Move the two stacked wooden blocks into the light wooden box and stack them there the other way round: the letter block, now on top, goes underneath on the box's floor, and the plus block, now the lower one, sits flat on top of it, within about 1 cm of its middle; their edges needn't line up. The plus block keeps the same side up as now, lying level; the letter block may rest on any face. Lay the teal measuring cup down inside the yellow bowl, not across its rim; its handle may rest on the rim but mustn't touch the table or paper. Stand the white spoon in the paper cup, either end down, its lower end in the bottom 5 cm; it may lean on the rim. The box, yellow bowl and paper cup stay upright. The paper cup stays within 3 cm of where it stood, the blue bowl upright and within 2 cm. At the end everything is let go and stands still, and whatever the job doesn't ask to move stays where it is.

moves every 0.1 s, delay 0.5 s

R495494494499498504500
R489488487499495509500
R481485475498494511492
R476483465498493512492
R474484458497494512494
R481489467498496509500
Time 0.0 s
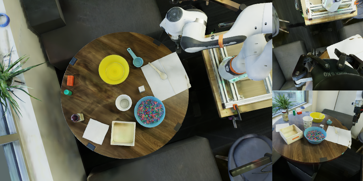C584 R561793350524597498503497400088e656687328

R480491467498497508500
R477492466498498507500
R473491461497499507500
R478492468498500505500
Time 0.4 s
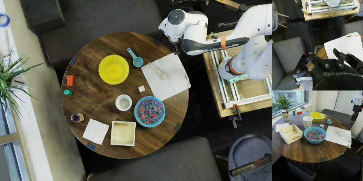C584 R554789343515599499510498401080e657687328

R475493468498500505494
R471493467498500505494
R466493462498499505500
R472495469499500504500
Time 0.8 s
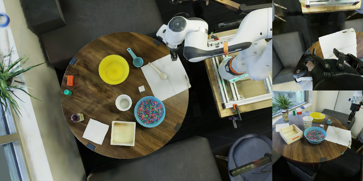C584 R548787334508600498515497401080e658687327

R470495467498499505500
R468495465498499506500
R465494461498498507500
R473495469498499505500
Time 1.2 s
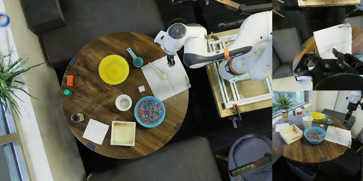C584 R542785325503600498517497402074e656687326

R472495467498499505493
R470495466498499505493
R466493461497499506495
R472495468498500505500
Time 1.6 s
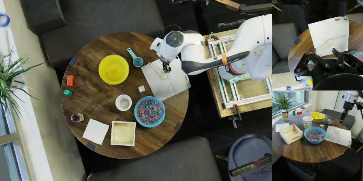C584 R534784316498600497520498402074e652687325

R471496466498500505500
R469496465498499505500
R466495460498499505500
R472496468498499504500
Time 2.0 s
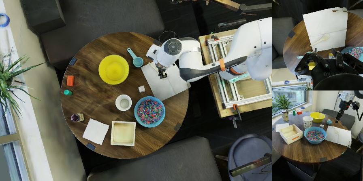C584 R527783307492600497523498403067e648687323

R472499469498499505492
R474500472497499506492
R475500473497499506494
R478500474498499505500
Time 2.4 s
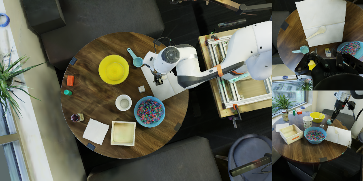C584 R520781298487599496526499403067e644688321

R481500477498499504500
R483499480498499504500
R486499485498500503500
R489501489498500503500
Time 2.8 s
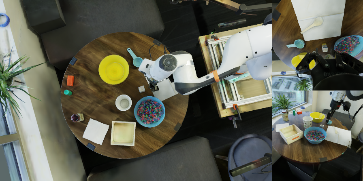C584 R514782290482598494529500404059e640689319

R491503490498500503500
R491505490498499503500
R493507490498499504500
R494508490498499503500
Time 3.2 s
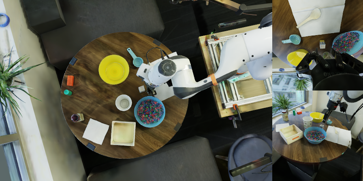C584 R510782285479597493531500405059e637690318

R497506492499499502500
R498504494
R499501496
R499500496
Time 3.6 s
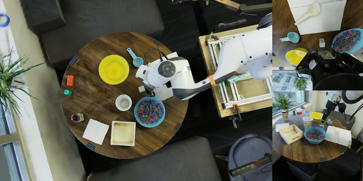C584 R508783284476597493531500405059e636690317

R499500497
R499500497
R500500497
R500500497
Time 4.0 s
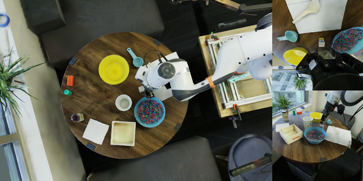C584 R507785283475597492532500405059e635690317

R501501498
hold
hold
hold
hold
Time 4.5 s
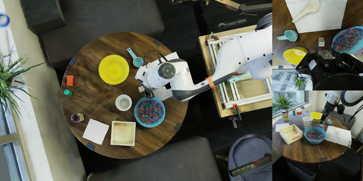C584 R507784282474596492532500405059e635690317

hold
R499508504499499500500
R498518507
R498528508
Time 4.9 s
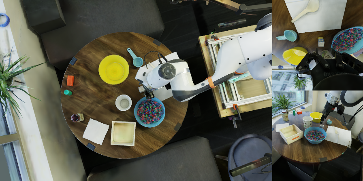C584 R507785282474596492532500405059e635690317

R497536509
R497534507
R497530505
R497518505
R498508504
R498501504501498501460
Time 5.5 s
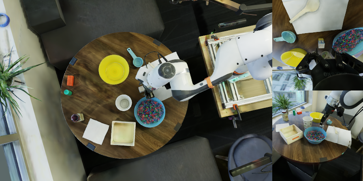C584 R507791283474596490532499405059e633691317

R498498504501498501460
R499499504501499501460
R500499505500499500460
R500499505500499500463
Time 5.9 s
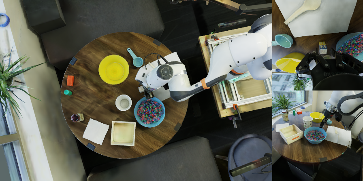C584 R507799283475596491532499405059e630692316

R500499504500499500470
R501499502500500500470
R501499500500500500470
R502499499
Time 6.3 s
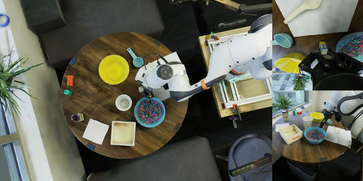C584 R506798283474596490533499406030e630692316

R502499499
R502499499
R502499499
R501483499
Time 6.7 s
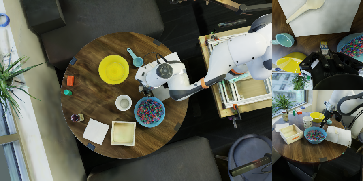C584 R506798284474596491533500406030e630692316

R501466499500501500490
R499446494500504499490
R498431489500507498490
R491428475501511498490
R486433464502512498490
R481454457503512498490
R477473456503511498490
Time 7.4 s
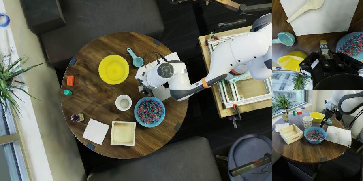C584 R506792284473596490533500406030e632691316

R473488457503511498490
R474499471504509498490
R472505471504508498490
R472507468504508498490
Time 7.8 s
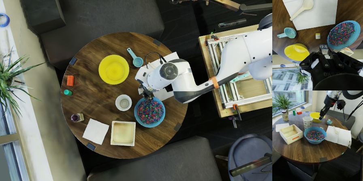C584 R505771275472595490526497403030e636690316

R471506462504508498490
R476505469504507499490
R475507467504507499490
R474510466504507499490
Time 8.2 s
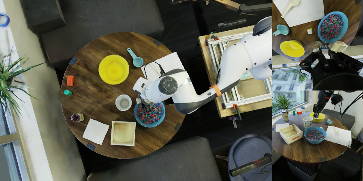C584 R501767263472596491520496402030e631692313

R472511462505507499490
R475510470505506499490
R475513468504506500490
R474515467504507500490
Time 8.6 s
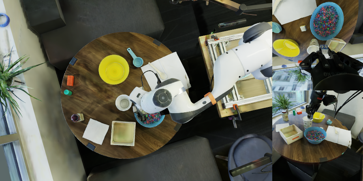C584 R497768252472596492516496401030e623696308

R473516463504508500490
R476514470505507500490
R476518470505508500490
R477520473504508500490
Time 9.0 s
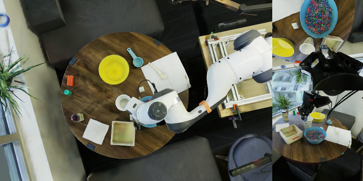C584 R493770241473596493513496401030e617701303

R477520475504508500490
R479520479504508501490
R481517483505508501490
R484517489505507501490
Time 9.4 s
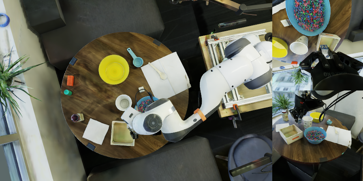C584 R489774231473596494510496401030e610708297

R487515494505506501490
R488514498505505501490
R490514500505505501490
R491513501505505501490
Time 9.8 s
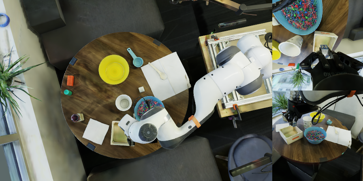C584 R485779224474596494506495400030e605715292

R492514500505505501490
R493513500505505502490
R493511501505505502490
R493508502505505502490
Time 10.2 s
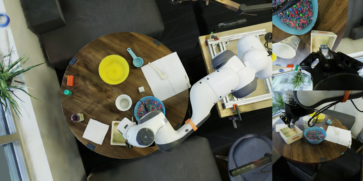C584 R483782221474596494504495400030e603719290

R493506502505504502490
R492505502505504502490
R493505503505504502490
R493505503505504502490
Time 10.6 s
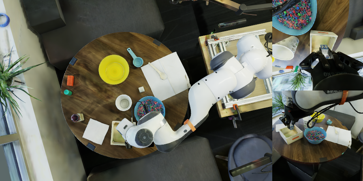C584 R483784221474597495503496400030e602720289

R495505502504503501490
R497503500503502501490
R498501500
hold
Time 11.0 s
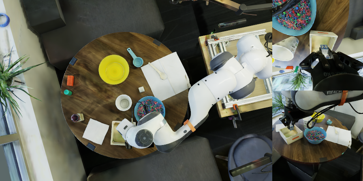C584 R483784221474596496502496400030e601721289

R500498501
R500498502
hold
hold
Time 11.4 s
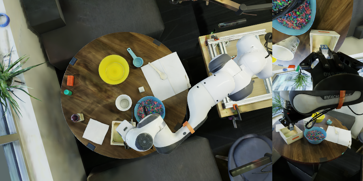C584 R482786221472596500500500400030e601723287

hold
hold
hold
hold
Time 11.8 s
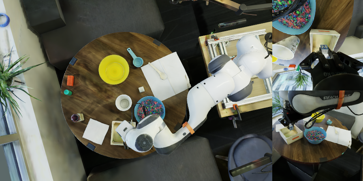C584 R481786221472596501499500400030e601723287

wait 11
R500513499
R498526499
R495539498
R492547496
R490544496
R490538496
R491523496
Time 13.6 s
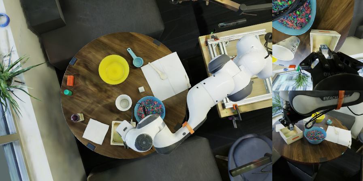C584 R482788222473596501499501400030e600724287

R492511496
R492503496499501503490
R492500496499501503490
R494501497499501502514
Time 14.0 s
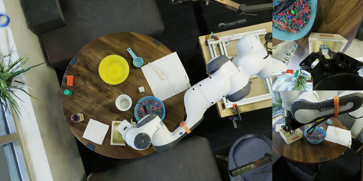C584 R482801222475597501501501400030e599725287

R495502499499501501511
R496503500500501501511
R497502500500501501505
R498501500
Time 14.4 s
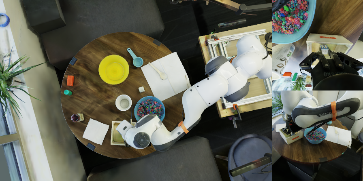C584 R481803221474596500501500400030e598727286

hold
hold
hold
hold
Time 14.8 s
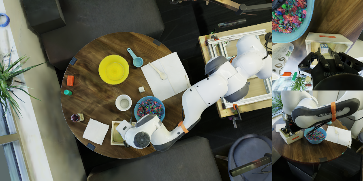C584 R480804221473596500500500400041e598727286

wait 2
R502483499
R504467499
R507450500500494500500
R512439504501489499500
R517437508501481498500
R520441510500476497500
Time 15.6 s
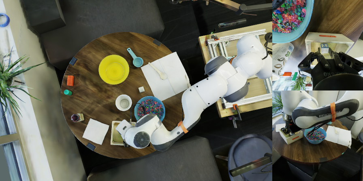C584 R479803221472596500500500400041e598727286

R522449513499472496500
R524457517498471496500
R526464521498470495500
R529468522498470495500
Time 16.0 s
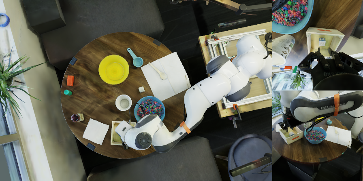C584 R478788220468595497507499400041e600723288

R531472525498469496500
R532475526498469496500
R534480530498469497506
R534483533498469497506
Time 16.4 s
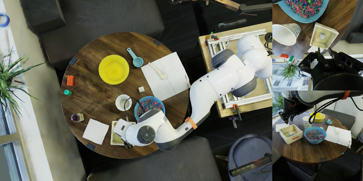C584 R479772223468594489532500405041e603716293

R535488537498469497507
R536491539498469497500
R537495542497469497506
R537498544497469498500
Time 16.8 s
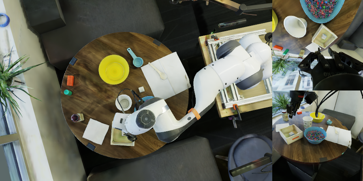C584 R482764230472594480556500417043e606710300

R537502545497471498508
R537505545497472499500
R534505536497477499500
R534508534497477499500
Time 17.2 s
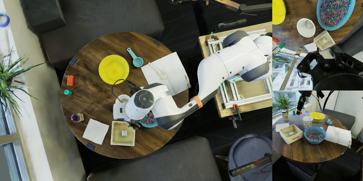C584 R486760241479594473577499436050e610704308

R534510534496476499500
R531509527496479499500
R530512529496477499507
R530515530496475499507
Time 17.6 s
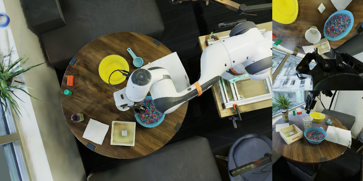C584 R491762256486594468590499457058e615700314

R527511521496479499505
R525514520495478499500
R525518520494476500500
R525525520494473500508
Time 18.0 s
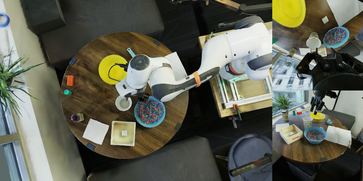C584 R495766267492594466597499475060e617698318

R523530520494471500508
R518522511494478500506
R515522505494482499500
R513521500494485499500
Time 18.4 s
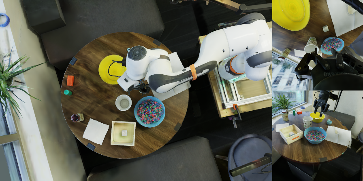C584 R499771275499594465600499495066e617698320

R513521499494486499500
R512519499494487499500
R510512498495491500500
R509509498495494500500
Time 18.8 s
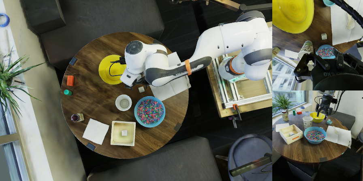C584 R502780282507593465599499516074e616699322

R509506498495496500500
R508506497495496500500
R507507497495497501500
R506508497495497501500
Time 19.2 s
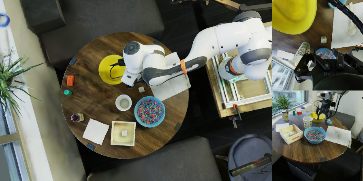C584 R504787284511593465597499526074e613700323

R505508497496498501500
R504508496496498501500
R504505496496498501500
R504502496495498502500
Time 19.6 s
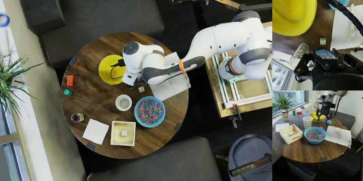C584 R505790284513593465596498528074e613701323

R503500496495498502500
R503499495495498502500
R504498495496498501500
R504498494496498501500
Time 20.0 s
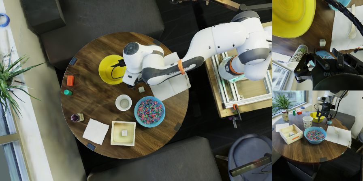C584 R506792285513593465596497528074e612701323

R504498495496499501500
R503498496497499501500
R503498498
R503497500
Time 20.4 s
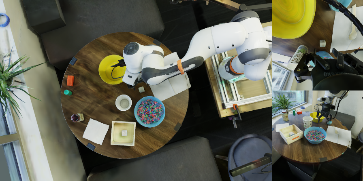C584 R505793285513593464596498529074e612701324

R503497500
R502497500
hold
hold
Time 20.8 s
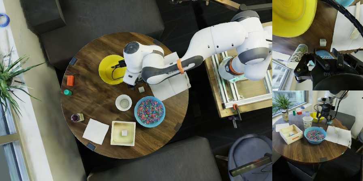C584 R506793284513591461595499530074e613701324

hold
hold
hold
hold
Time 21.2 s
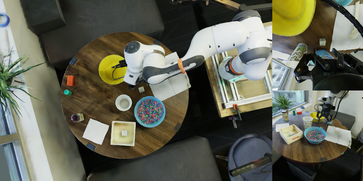C584 R506792284512591461595500530074e613700324

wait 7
R499512499
R499522499
R499532498500499500500
R500538497500497500500
R500534497
R500529496
R500518496
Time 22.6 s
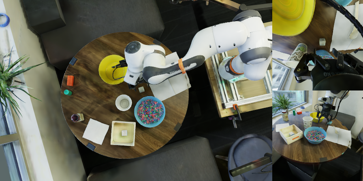C584 R507793284512591461595500530074e613701324

R500509496
R500503496500498501460
R500500496500498501460
R500500496500498501460
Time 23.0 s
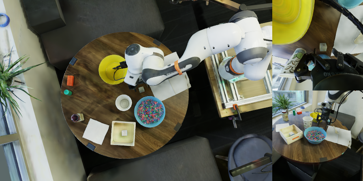C584 R507804284513591461595499530074e611702324

R500500497500499500460
R500500498500499500460
R500500500500500500460
R500500501500500500466
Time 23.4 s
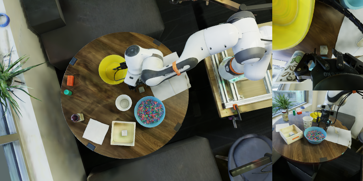C584 R506806284513591461595500531061e609703324

R500500501500500500470
R500500501500500500470
R500500501500500500470
hold
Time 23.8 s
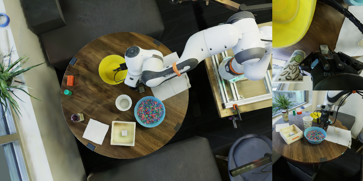C584 R507806283513591461595500532030e609703324

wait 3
R500484501500501500490
R499468501500502500490
R499445497500506500490
R500427492500509499490
R499419482500513498490
R497419474501515497490
R492431460501517496490
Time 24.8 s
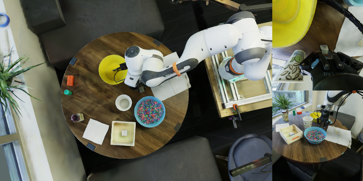C584 R506804283512591461595501532030e611702324

R488443449500518496490
R485463447500516496490
R484479449500514496490
R481490453500512496490
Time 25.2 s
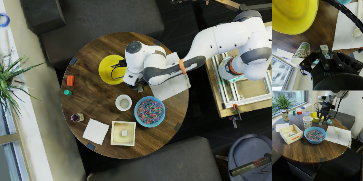C584 R503784280506591460597503522030e615699322

R481498468501510497490
R477503469502509498490
R475506467502509498490
R474506461502509499490
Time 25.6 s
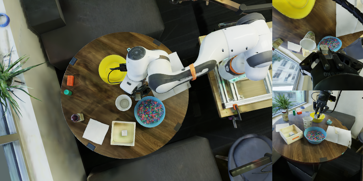C584 R500768265501591459600503508030e616698319

R478505468502507499490
R478508466502508499490
R476510465502508499490
R474512461503509499490
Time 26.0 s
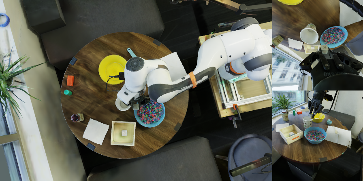C584 R497768254500591458600501500030e613701316

R478510469503508500490
R477515468502509500490
R476519469502510500490
R475523467502511500490
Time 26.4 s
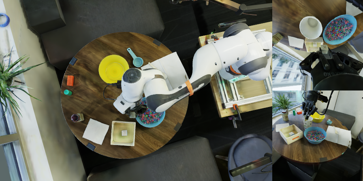C584 R493770243498590457600500495030e607706312

R478519475502509500490
R481525479502509500490
R482527485502510500490
R484528488502510500490
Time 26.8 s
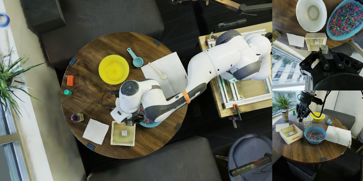C584 R489773233496591458599500489030e602711307

R486526490503509500490
R488522491503508500490
R489518494503506500490
R490515496502505500490
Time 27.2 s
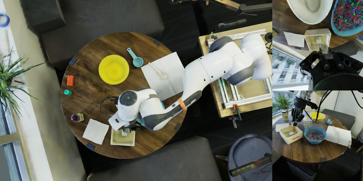C584 R485780225493590458598499482030e599716304

R490512499502504501490
R491511500502504501490
R492511500502503501490
R493511499502503500490
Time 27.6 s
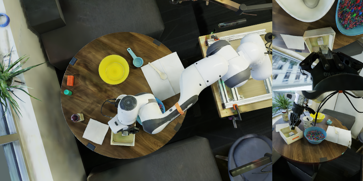C584 R484788221492591459597499477030e597719301

R494511499503503500490
R494509500503503500490
R494506500502503501490
R494503501502503501490
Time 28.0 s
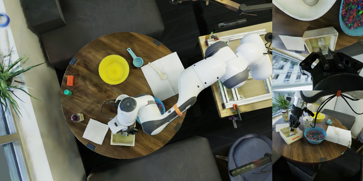C584 R482791221491591459597499476030e596721301

R494502501502503500490
R495502502502503500490
R495502502502503500490
R496502501
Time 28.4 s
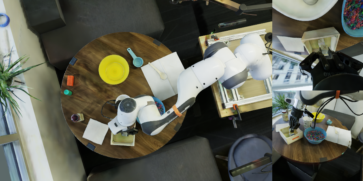C584 R482793220491591459597499476030e595721300

R497501499
R498501498
R499500498
hold
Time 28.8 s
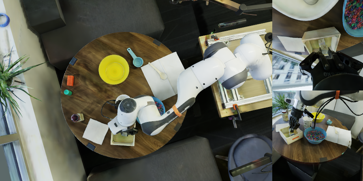C584 R482793220490591460597499475030e595722300

hold
hold
hold
hold
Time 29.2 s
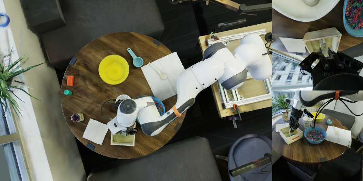C584 R481794220489591461596500474030e595722300

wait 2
R499505501
R498510500
R498510500
R498508500
R498504499
R498500499
R498500499500499501518
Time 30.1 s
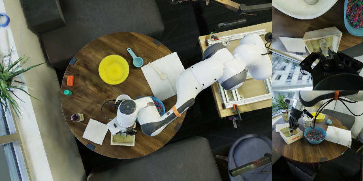C584 R481794220490591461596500474030e595723300

R498500500500499501518
R498500500500500501518
R498500500500500501511
hold
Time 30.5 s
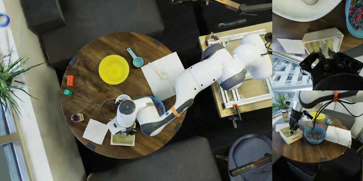C584 R481796220490592461596499474030e594724299

hold
hold
hold
hold
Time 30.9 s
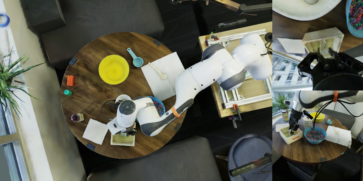C584 R480796220490591461596500474048e594724299

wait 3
R502483503501499500500
R502466506501498500500
R505448520507492500500
R511437533512486500500
R513444544514484500500
R512457550513485500500
R512471552512486500500
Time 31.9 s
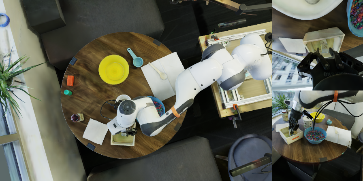C584 R479794220488591461596501474048e594723300

R511484542509490499500
R512491543508491498500
R514494546508491498500
R516495551509490499500
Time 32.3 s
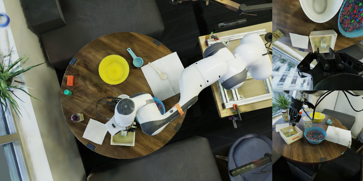C584 R481777229490595470599506486048e595721301

R517496545508492498500
R520497547508492498500
R522499549508492498500
R523501553508492498500
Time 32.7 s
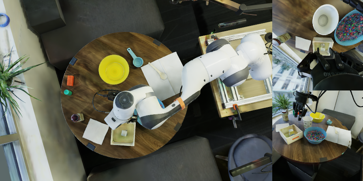C584 R480774241491597476600508496048e597719304

R522500546506494498500
R522501547507493498500
R522502548507492499500
R521503552508491499500
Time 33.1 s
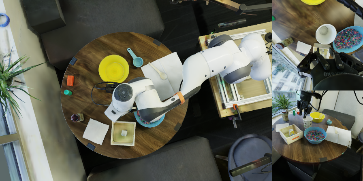C584 R480773253492598482599509504048e598715307

R520503544507493499500
R519502545506493500500
R518503546507492500500
R518503550507491501500
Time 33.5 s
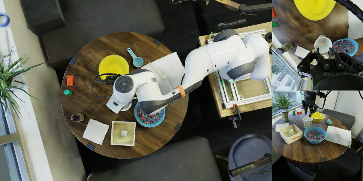C584 R482774265493599488599508511048e601711311

R517502542506493500500
R517502543506493500500
R517502545506493501500
R517503550507492501500
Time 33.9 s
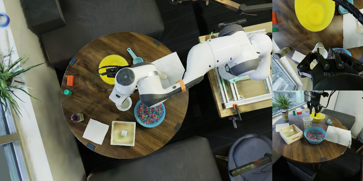C584 R484776278494600494598507519048e604708314

R517502542505493501500
R518503543505493500500
R518503544505494501500
R518504549505493501500
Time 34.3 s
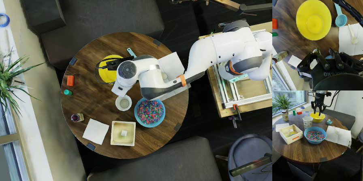C584 R486777290493600500596506526048e607705316

R517503541504495500500
R518504542504494500495
R517506543505494501495
R517508547505493501500
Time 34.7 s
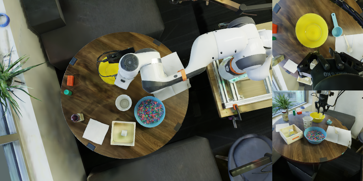C584 R487779303492600506594506533048e610703319

R517506539504494501500
R517509537505493501500
R517511533506492501500
R517513530506492501500
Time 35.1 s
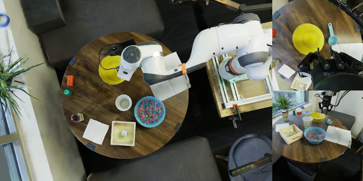C584 R488780315491599510592504539043e613701321

R517512527506492500500
R516510523505494500500
R515505517503496500500
R514505512502497500500
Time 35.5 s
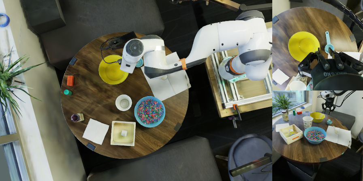C584 R489784326489598515589503545043e615699323

R513505509
R512506508
R512506508501498500500
R512507509
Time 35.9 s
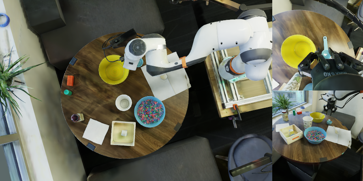C584 R490788333487597520586500551043e616699324

R511507509
R511505508
R510503507
R510501506
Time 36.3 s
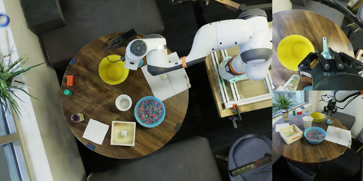C584 R491790334487597521585500553043e616699324

R509499506
R509499506
R509499506
R509498505
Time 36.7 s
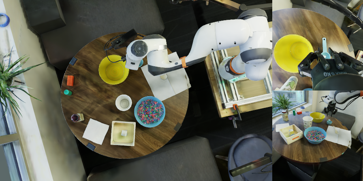C584 R491792334487597522584499554043e616699324

R508498503
R505498500
R503499498
R501500498
R499501498
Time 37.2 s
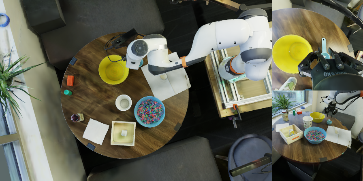C584 R492793336487597522584499554043e617698324

R498501498
R498501498
R498501498
R498501498
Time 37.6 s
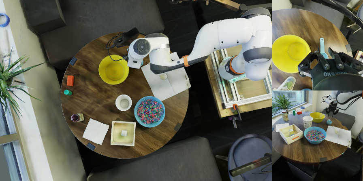C584 R494792336487597522584499554043e618697324

R498501498
R498501498
R498501498
R498501499
R498501499
R498501499
R498501499
R498500500
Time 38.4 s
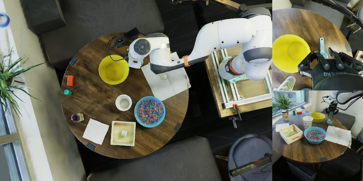C584 R494792336487597522584499554043e618697324

R498500500
R498500500
hold
hold
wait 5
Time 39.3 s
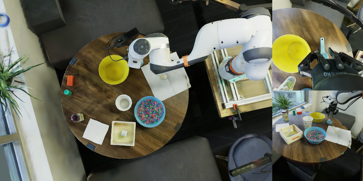C584 R494792336487597522584500554043e618697324

R501510501
R501521502
R501531502
R501537504
R503534504
R503529505
R504517504
R504509504
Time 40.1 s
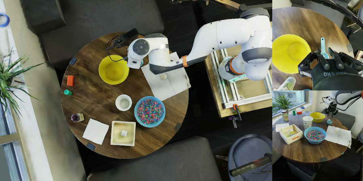C584 R493796336487597521584499554043e616698324

R504503504502501502460
R504500504502501502460
R505500504502501502460
R506500505502501502470
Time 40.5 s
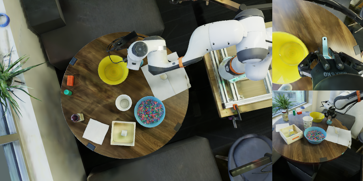C584 R493805336488597520584499555043e613700325

R506500505502501501477
R507499504502501501477
R506500503502501500477
R505499502
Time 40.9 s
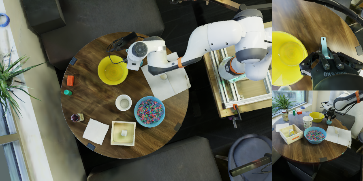C584 R492806335487597520583500555023e613701325

R503499501
hold
hold
R499485499
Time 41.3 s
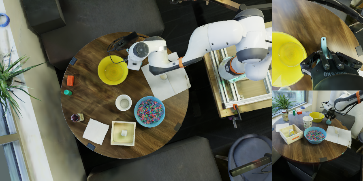C584 R493806336486597521584500554023e613700325

R498470499
R497450499503500502490
R497434498505500503490
R491426492510499505490
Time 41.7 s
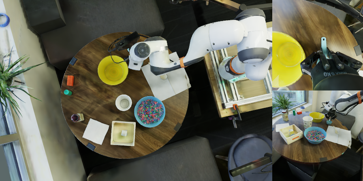C584 R494806337486597522584500554023e615699325

R485426487513500506490
R476443480514500507490
R468461475513501507490
R464477476512501506490
R459493476511501505490
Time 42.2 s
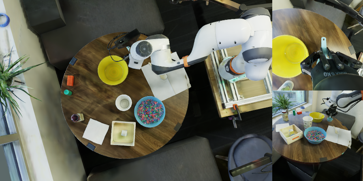C584 R493791337481595526584501555023e619697324

R454503475509502504490
R452509476508502503490
R453513477508502503490
R457513480507502502490
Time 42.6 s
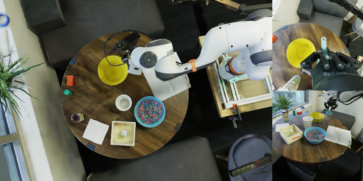C584 R487775330472588539583502556023e621696320

R463512484506502502490
R468510487505502502490
R473507490505503502490
R478504494504503501490
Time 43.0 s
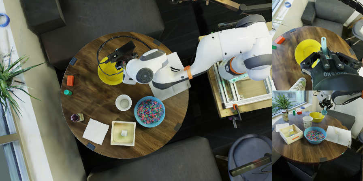C584 R477776323467583546582501557023e614700317

R483505495504502500490
R486506497503502500490
R488507498503502500490
R489508498503502501490
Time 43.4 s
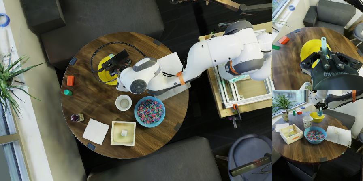C584 R469780318465579550582501557023e607705314

R489509497504502501490
R489508497503502501490
R489506497
R490503498
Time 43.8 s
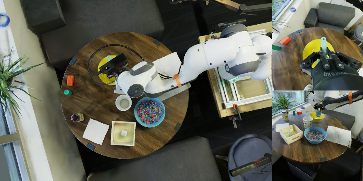C584 R467782317464578552582501557023e604708313

R491501499
R491500500
R492500500
R493501500
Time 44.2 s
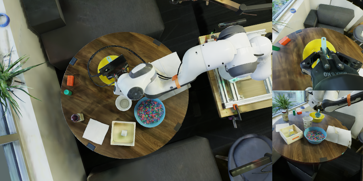C584 R466784316463576554583500556023e603709312

R495501499
R497500499
hold
hold
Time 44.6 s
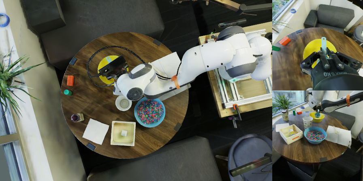C584 R465784316463576554583501556023e602710311

R502499501
R502499501
R502500501
R502500500
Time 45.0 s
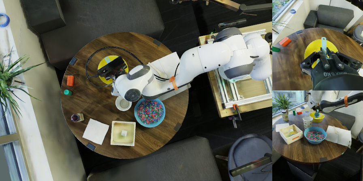C584 R463785316464575555583500555023e601712311

R502500500
R502500500
R502500500
R502500500
R502500500
R502500500
R502500500
R502500500
R502500500
R502500500
R502500500
R500507498
R496514497
R495525497
R494534496
R492535496
R491532496
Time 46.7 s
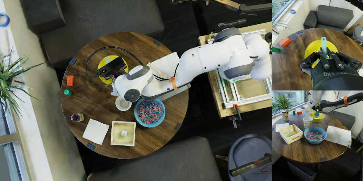C584 R463784316464575555584500555023e600712311

R490521497500500503490
R489512498500500504490
R489505498500500504490
R489503498500500504490
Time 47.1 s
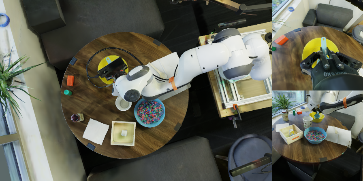C584 R465791316466576555583497555023e599713310

R489502498500500504519
R489502498500500504519
R490503498500500504519
R492503499500500503512
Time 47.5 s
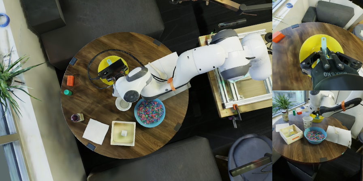C584 R465796316467577555583497555023e598715310

R495502499
R497500500
R498499500
R498498500
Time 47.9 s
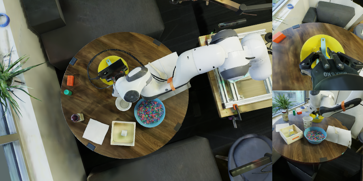C584 R463796315465576555583499555039e598715310

hold
hold
hold
hold
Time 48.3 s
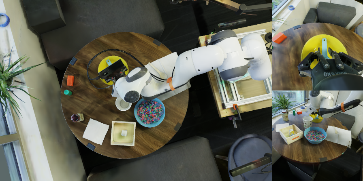C584 R462797315464576555583500555042e597716310

R501485500
R501469500499500498500
R507464500493498493500
R515465501487496487500
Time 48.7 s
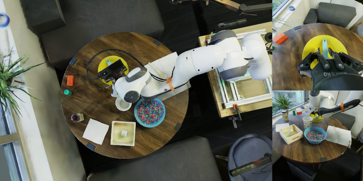C584 R462796315463575555583501555042e597716310

R530473501482495482500
R540479503479494480500
R551488503479494480500
R558494501480494481500
R559499499483494484500
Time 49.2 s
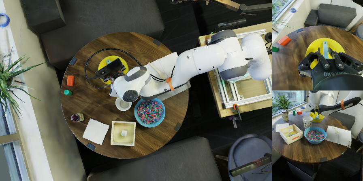C584 R460789315464578552583501556042e598715311

R563502498485494485500
R567504497486494486500
R570505498486494486500
R560503498488495489500
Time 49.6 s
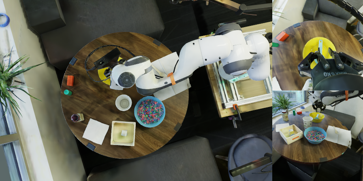C584 R468784317476591535581499559042e602710317

R561504499489495490500
R563505498489495490500
R568507498488495490500
R558504497490496492500
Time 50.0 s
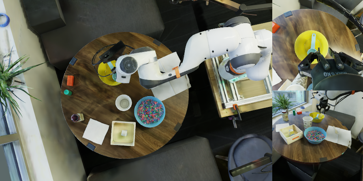C584 R481785318486597522579498562042e608704321

R559504498488495491500
R559505497487495490500
R558506497486495489500
R552505498488495491500
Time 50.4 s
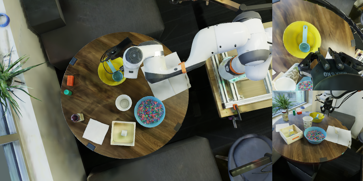C584 R493788319493599513577497564042e615699323

R546505496487495491500
R541504495487495491500
R536504494487495491500
R531502494488496492500
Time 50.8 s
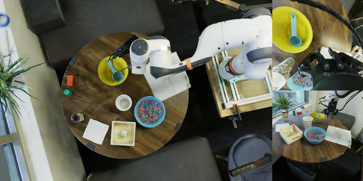C584 R505790320501600504575497566042e621696324

R527501494489496493500
R522499493491496495500
R519501493492497496500
R517503492492497496500
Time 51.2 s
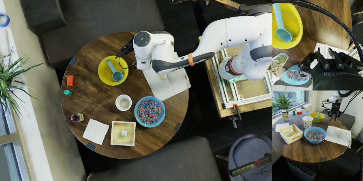C584 R514793321509599495573497568042e623695325

R517505492492497495500
R516506493492497495500
R513504494492497496500
R511502494493497497500
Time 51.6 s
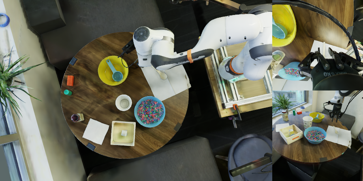C584 R517794322514598489572497569042e623695326

R510499493494498498500
R510497493494498498500
R510496492495498498500
R510496493495498498500
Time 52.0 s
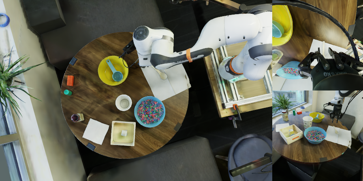C584 R519796321517598487571497570042e623695326

R508496495496498499500
R506496496497499500500
R505497498
R504497498
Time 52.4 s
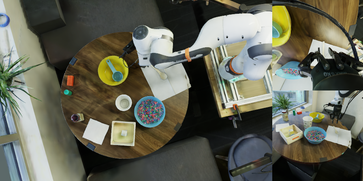C584 R520797321518597485571498571042e622695327

R504498499
R503500499
R502501500
hold
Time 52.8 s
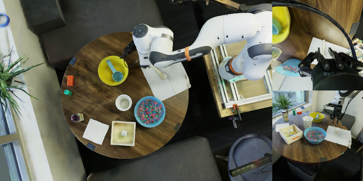C584 R521796320519597482570500572042e623695327

hold
R498501501
R498501501
R497500500
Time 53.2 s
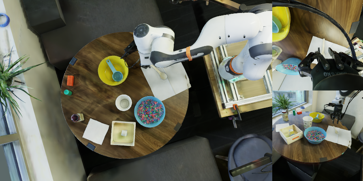C584 R522795320519597482570500572042e624695327

R497501500
R497501500
R497500500
R497500500
R498501500
R498501500
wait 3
R501511500500500500492
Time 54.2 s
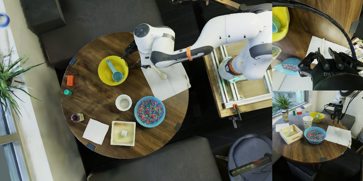C584 R522796320519597482570500572042e624695327

R503521500500499500492
R505529500500499499488
R505533501500498499494
R503530500500498499495
R502526500
R500517500
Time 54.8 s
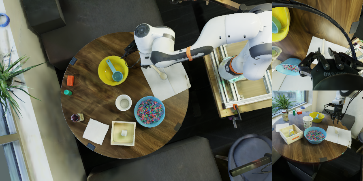C584 R522797320518597482570500571034e623695327

R500509500
R499504500
hold
R500501500500498500472
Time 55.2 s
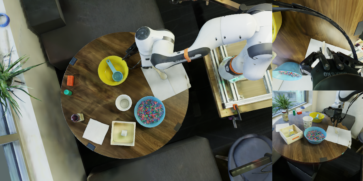C584 R523806320519596482570500571028e622695327

R500501500500498500472
R500501500500499500475
R500501500501499500484
R500501500501499500491
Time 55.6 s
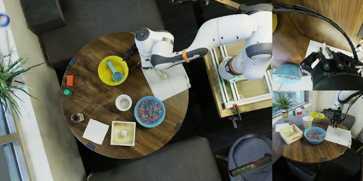C584 R523808320519596482570500571028e621696328

R500501500501499500491
R500501501501500500491
hold
R500501502
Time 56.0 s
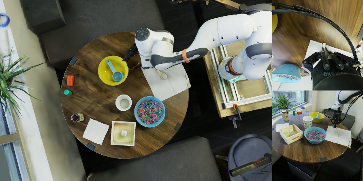C584 R523808320519596482569500572009e621696328

R500501502
R500501502
R500486502502500502491
R500471502503500503491
R497453500509500509491
R495438497513500514491
R498448495511501512491
R504464495507502508491
R508484499503503503491
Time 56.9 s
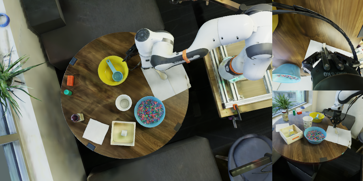C584 R523807320518597483568500573009e623695327

R507497503502503501491
R505501504501503500491
R504500503
R503498503
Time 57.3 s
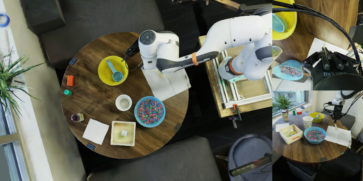C584 R520792318507599493567501574009e629692324

R502496502
R501496502
R501497501
R501498499
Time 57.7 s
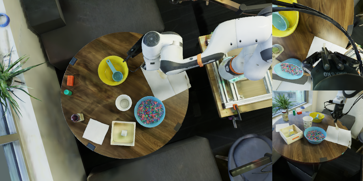C584 R521792318507600494568500574009e632691324

R501500499
R501500498
hold
hold
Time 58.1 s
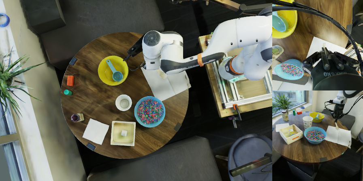C584 R521791319506600494569500572009e632691324

hold
hold
hold
R494483494505500505491
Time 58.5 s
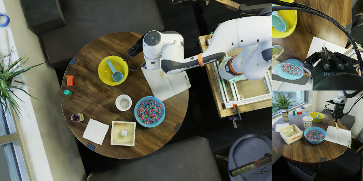C584 R522791319506600494569500573009e633691324

R488466488511499511491
R479452478515499517491
R475444469517499519491
R470444461517499520491
R464448458516499520491
R457454454515499519491
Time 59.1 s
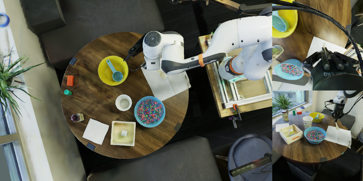C584 R520789319503600498569499573009e635690323

R452459452514499518491
R452468455512500515491
R452475458510500513491
R454482463509501511491
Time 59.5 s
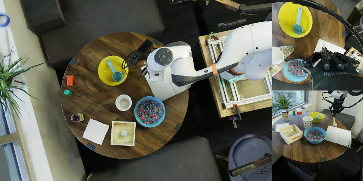C584 R513772309483597517568499574009e640689319

R465490474506501507491
R467490474505502505491
R467487473505502504491
R464483468506502505491
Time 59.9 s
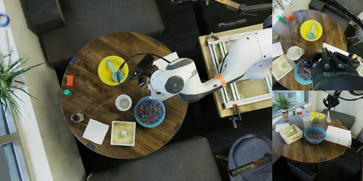C584 R503759296464588531566500575009e638690316

R470488472505501503491
R468491470506501505491
R468492471507502506491
R467492471507502506491
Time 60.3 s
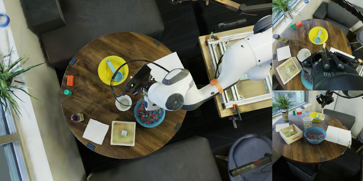C584 R494755288456582537566501575009e632692315

R470494472506502505491
R473497476507502506491
R476500480507502507491
R479502484508502507491
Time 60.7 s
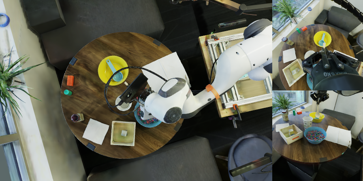C584 R487749281450576542565501576009e625695312

R483503486507502506491
R485503489506503505491
R488503492504503503491
R490506494504503502491
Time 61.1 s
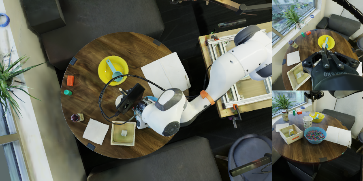C584 R481746273444568547565501576009e619699308

R491510496504502502491
R492512496504502503491
R493513496504502502491
R495511497503502501491
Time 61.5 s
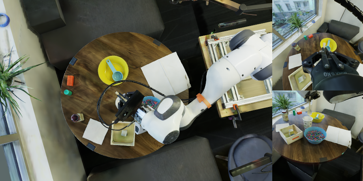C584 R478746270440562550565501576009e616701306

R496509498
R497507499
R497505499
R497505499
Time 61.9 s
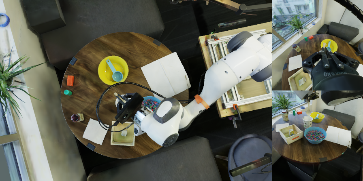C584 R476747269438559552565501576009e615702305

R498505498
R498504498
R498502498
R498500500
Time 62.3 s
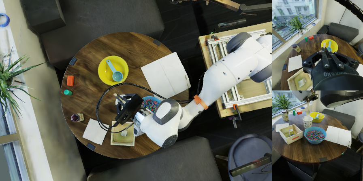C584 R476748269438558553565501576009e614703304

R498499501
R499498501
hold
hold
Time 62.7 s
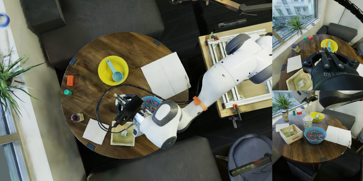C584 R475749269439558554566499575009e613703303

hold
hold
hold
hold
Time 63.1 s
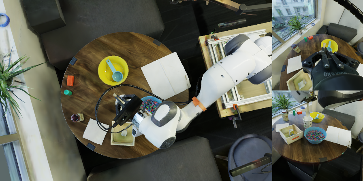C584 R475749269439557554567500575009e613704303

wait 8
R501515500
R501530500
R500544500
R498551500
R496540500498500503491
R495539500498499503491
R495539500498499504491
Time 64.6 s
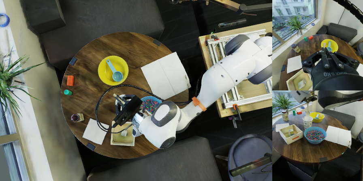C584 R475751269440558555566498575009e612704302

R495531500498499504491
R496529500497500504491
R496526500497500503491
R496517499497500503491
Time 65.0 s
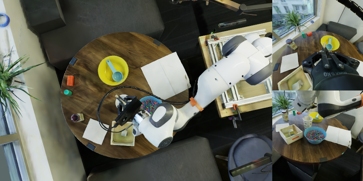C584 R476765269441558556567496575009e610706302

R496510499498499503491
R496504499498499504491
R496502499498499504491
R497501499497499504531
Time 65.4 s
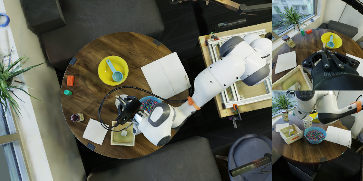C584 R476774269441558556567496574009e608707302

R497501499497499503531
R498501500498500503530
R500499500499500502521
R502498500500500501513
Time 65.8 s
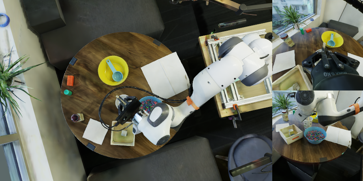C584 R475776269441558556567496575009e608708302

R502498499
R502498500
R501498501
R501499502
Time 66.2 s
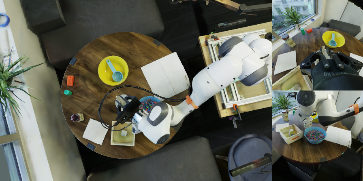C584 R474777269439557554566499575036e608708302

hold
hold
hold
hold
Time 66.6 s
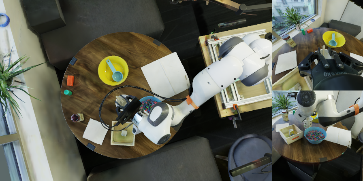C584 R475777269439557554566500575040e608708301

R507491494
R514482488
R523468479500500500515
R532458474500501499515
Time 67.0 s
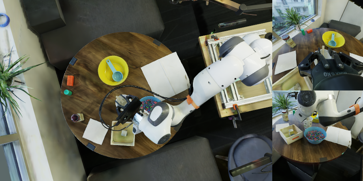C584 R475776269438557554566500575040e609707301

R535451476500502498535
R534448480500502496526
R525455488500501495533
R517463494500501495527
R509480498500502495519
R505493500500502495510
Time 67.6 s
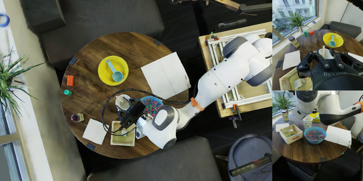C584 R480765262436555553565502576055e613704301

R503502499500502494500
R502505498500501494500
R502505498500501494500
R502505498500501494500
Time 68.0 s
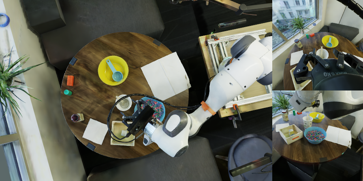C584 R486751259435554553565503576086e619701301

R501504497500501495500
R499503496500501497500
R497502497
R497502498
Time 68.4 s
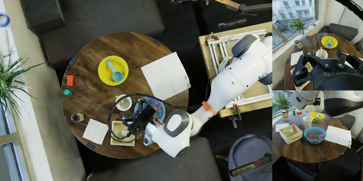C584 R486751259436555554565502576088e619700301

R498501500
hold
hold
R501498501
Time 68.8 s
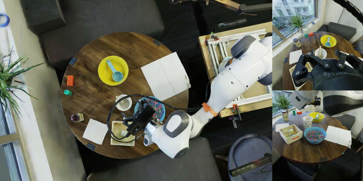C584 R487751258439557554566500575088e618701300

hold
hold
hold
hold
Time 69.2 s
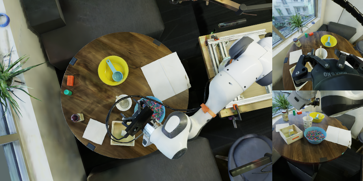C584 R486752258439558555566499575088e617702300

hold
hold
hold
hold
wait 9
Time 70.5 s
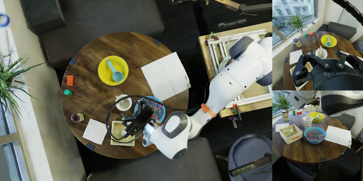C584 R486751258439557554566500575088e617702300

hold
hold
hold
hold
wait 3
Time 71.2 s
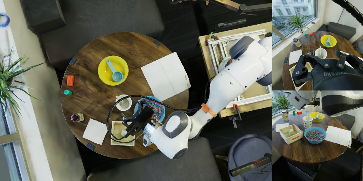C584 R487752258439557555566499575088e618701300

done
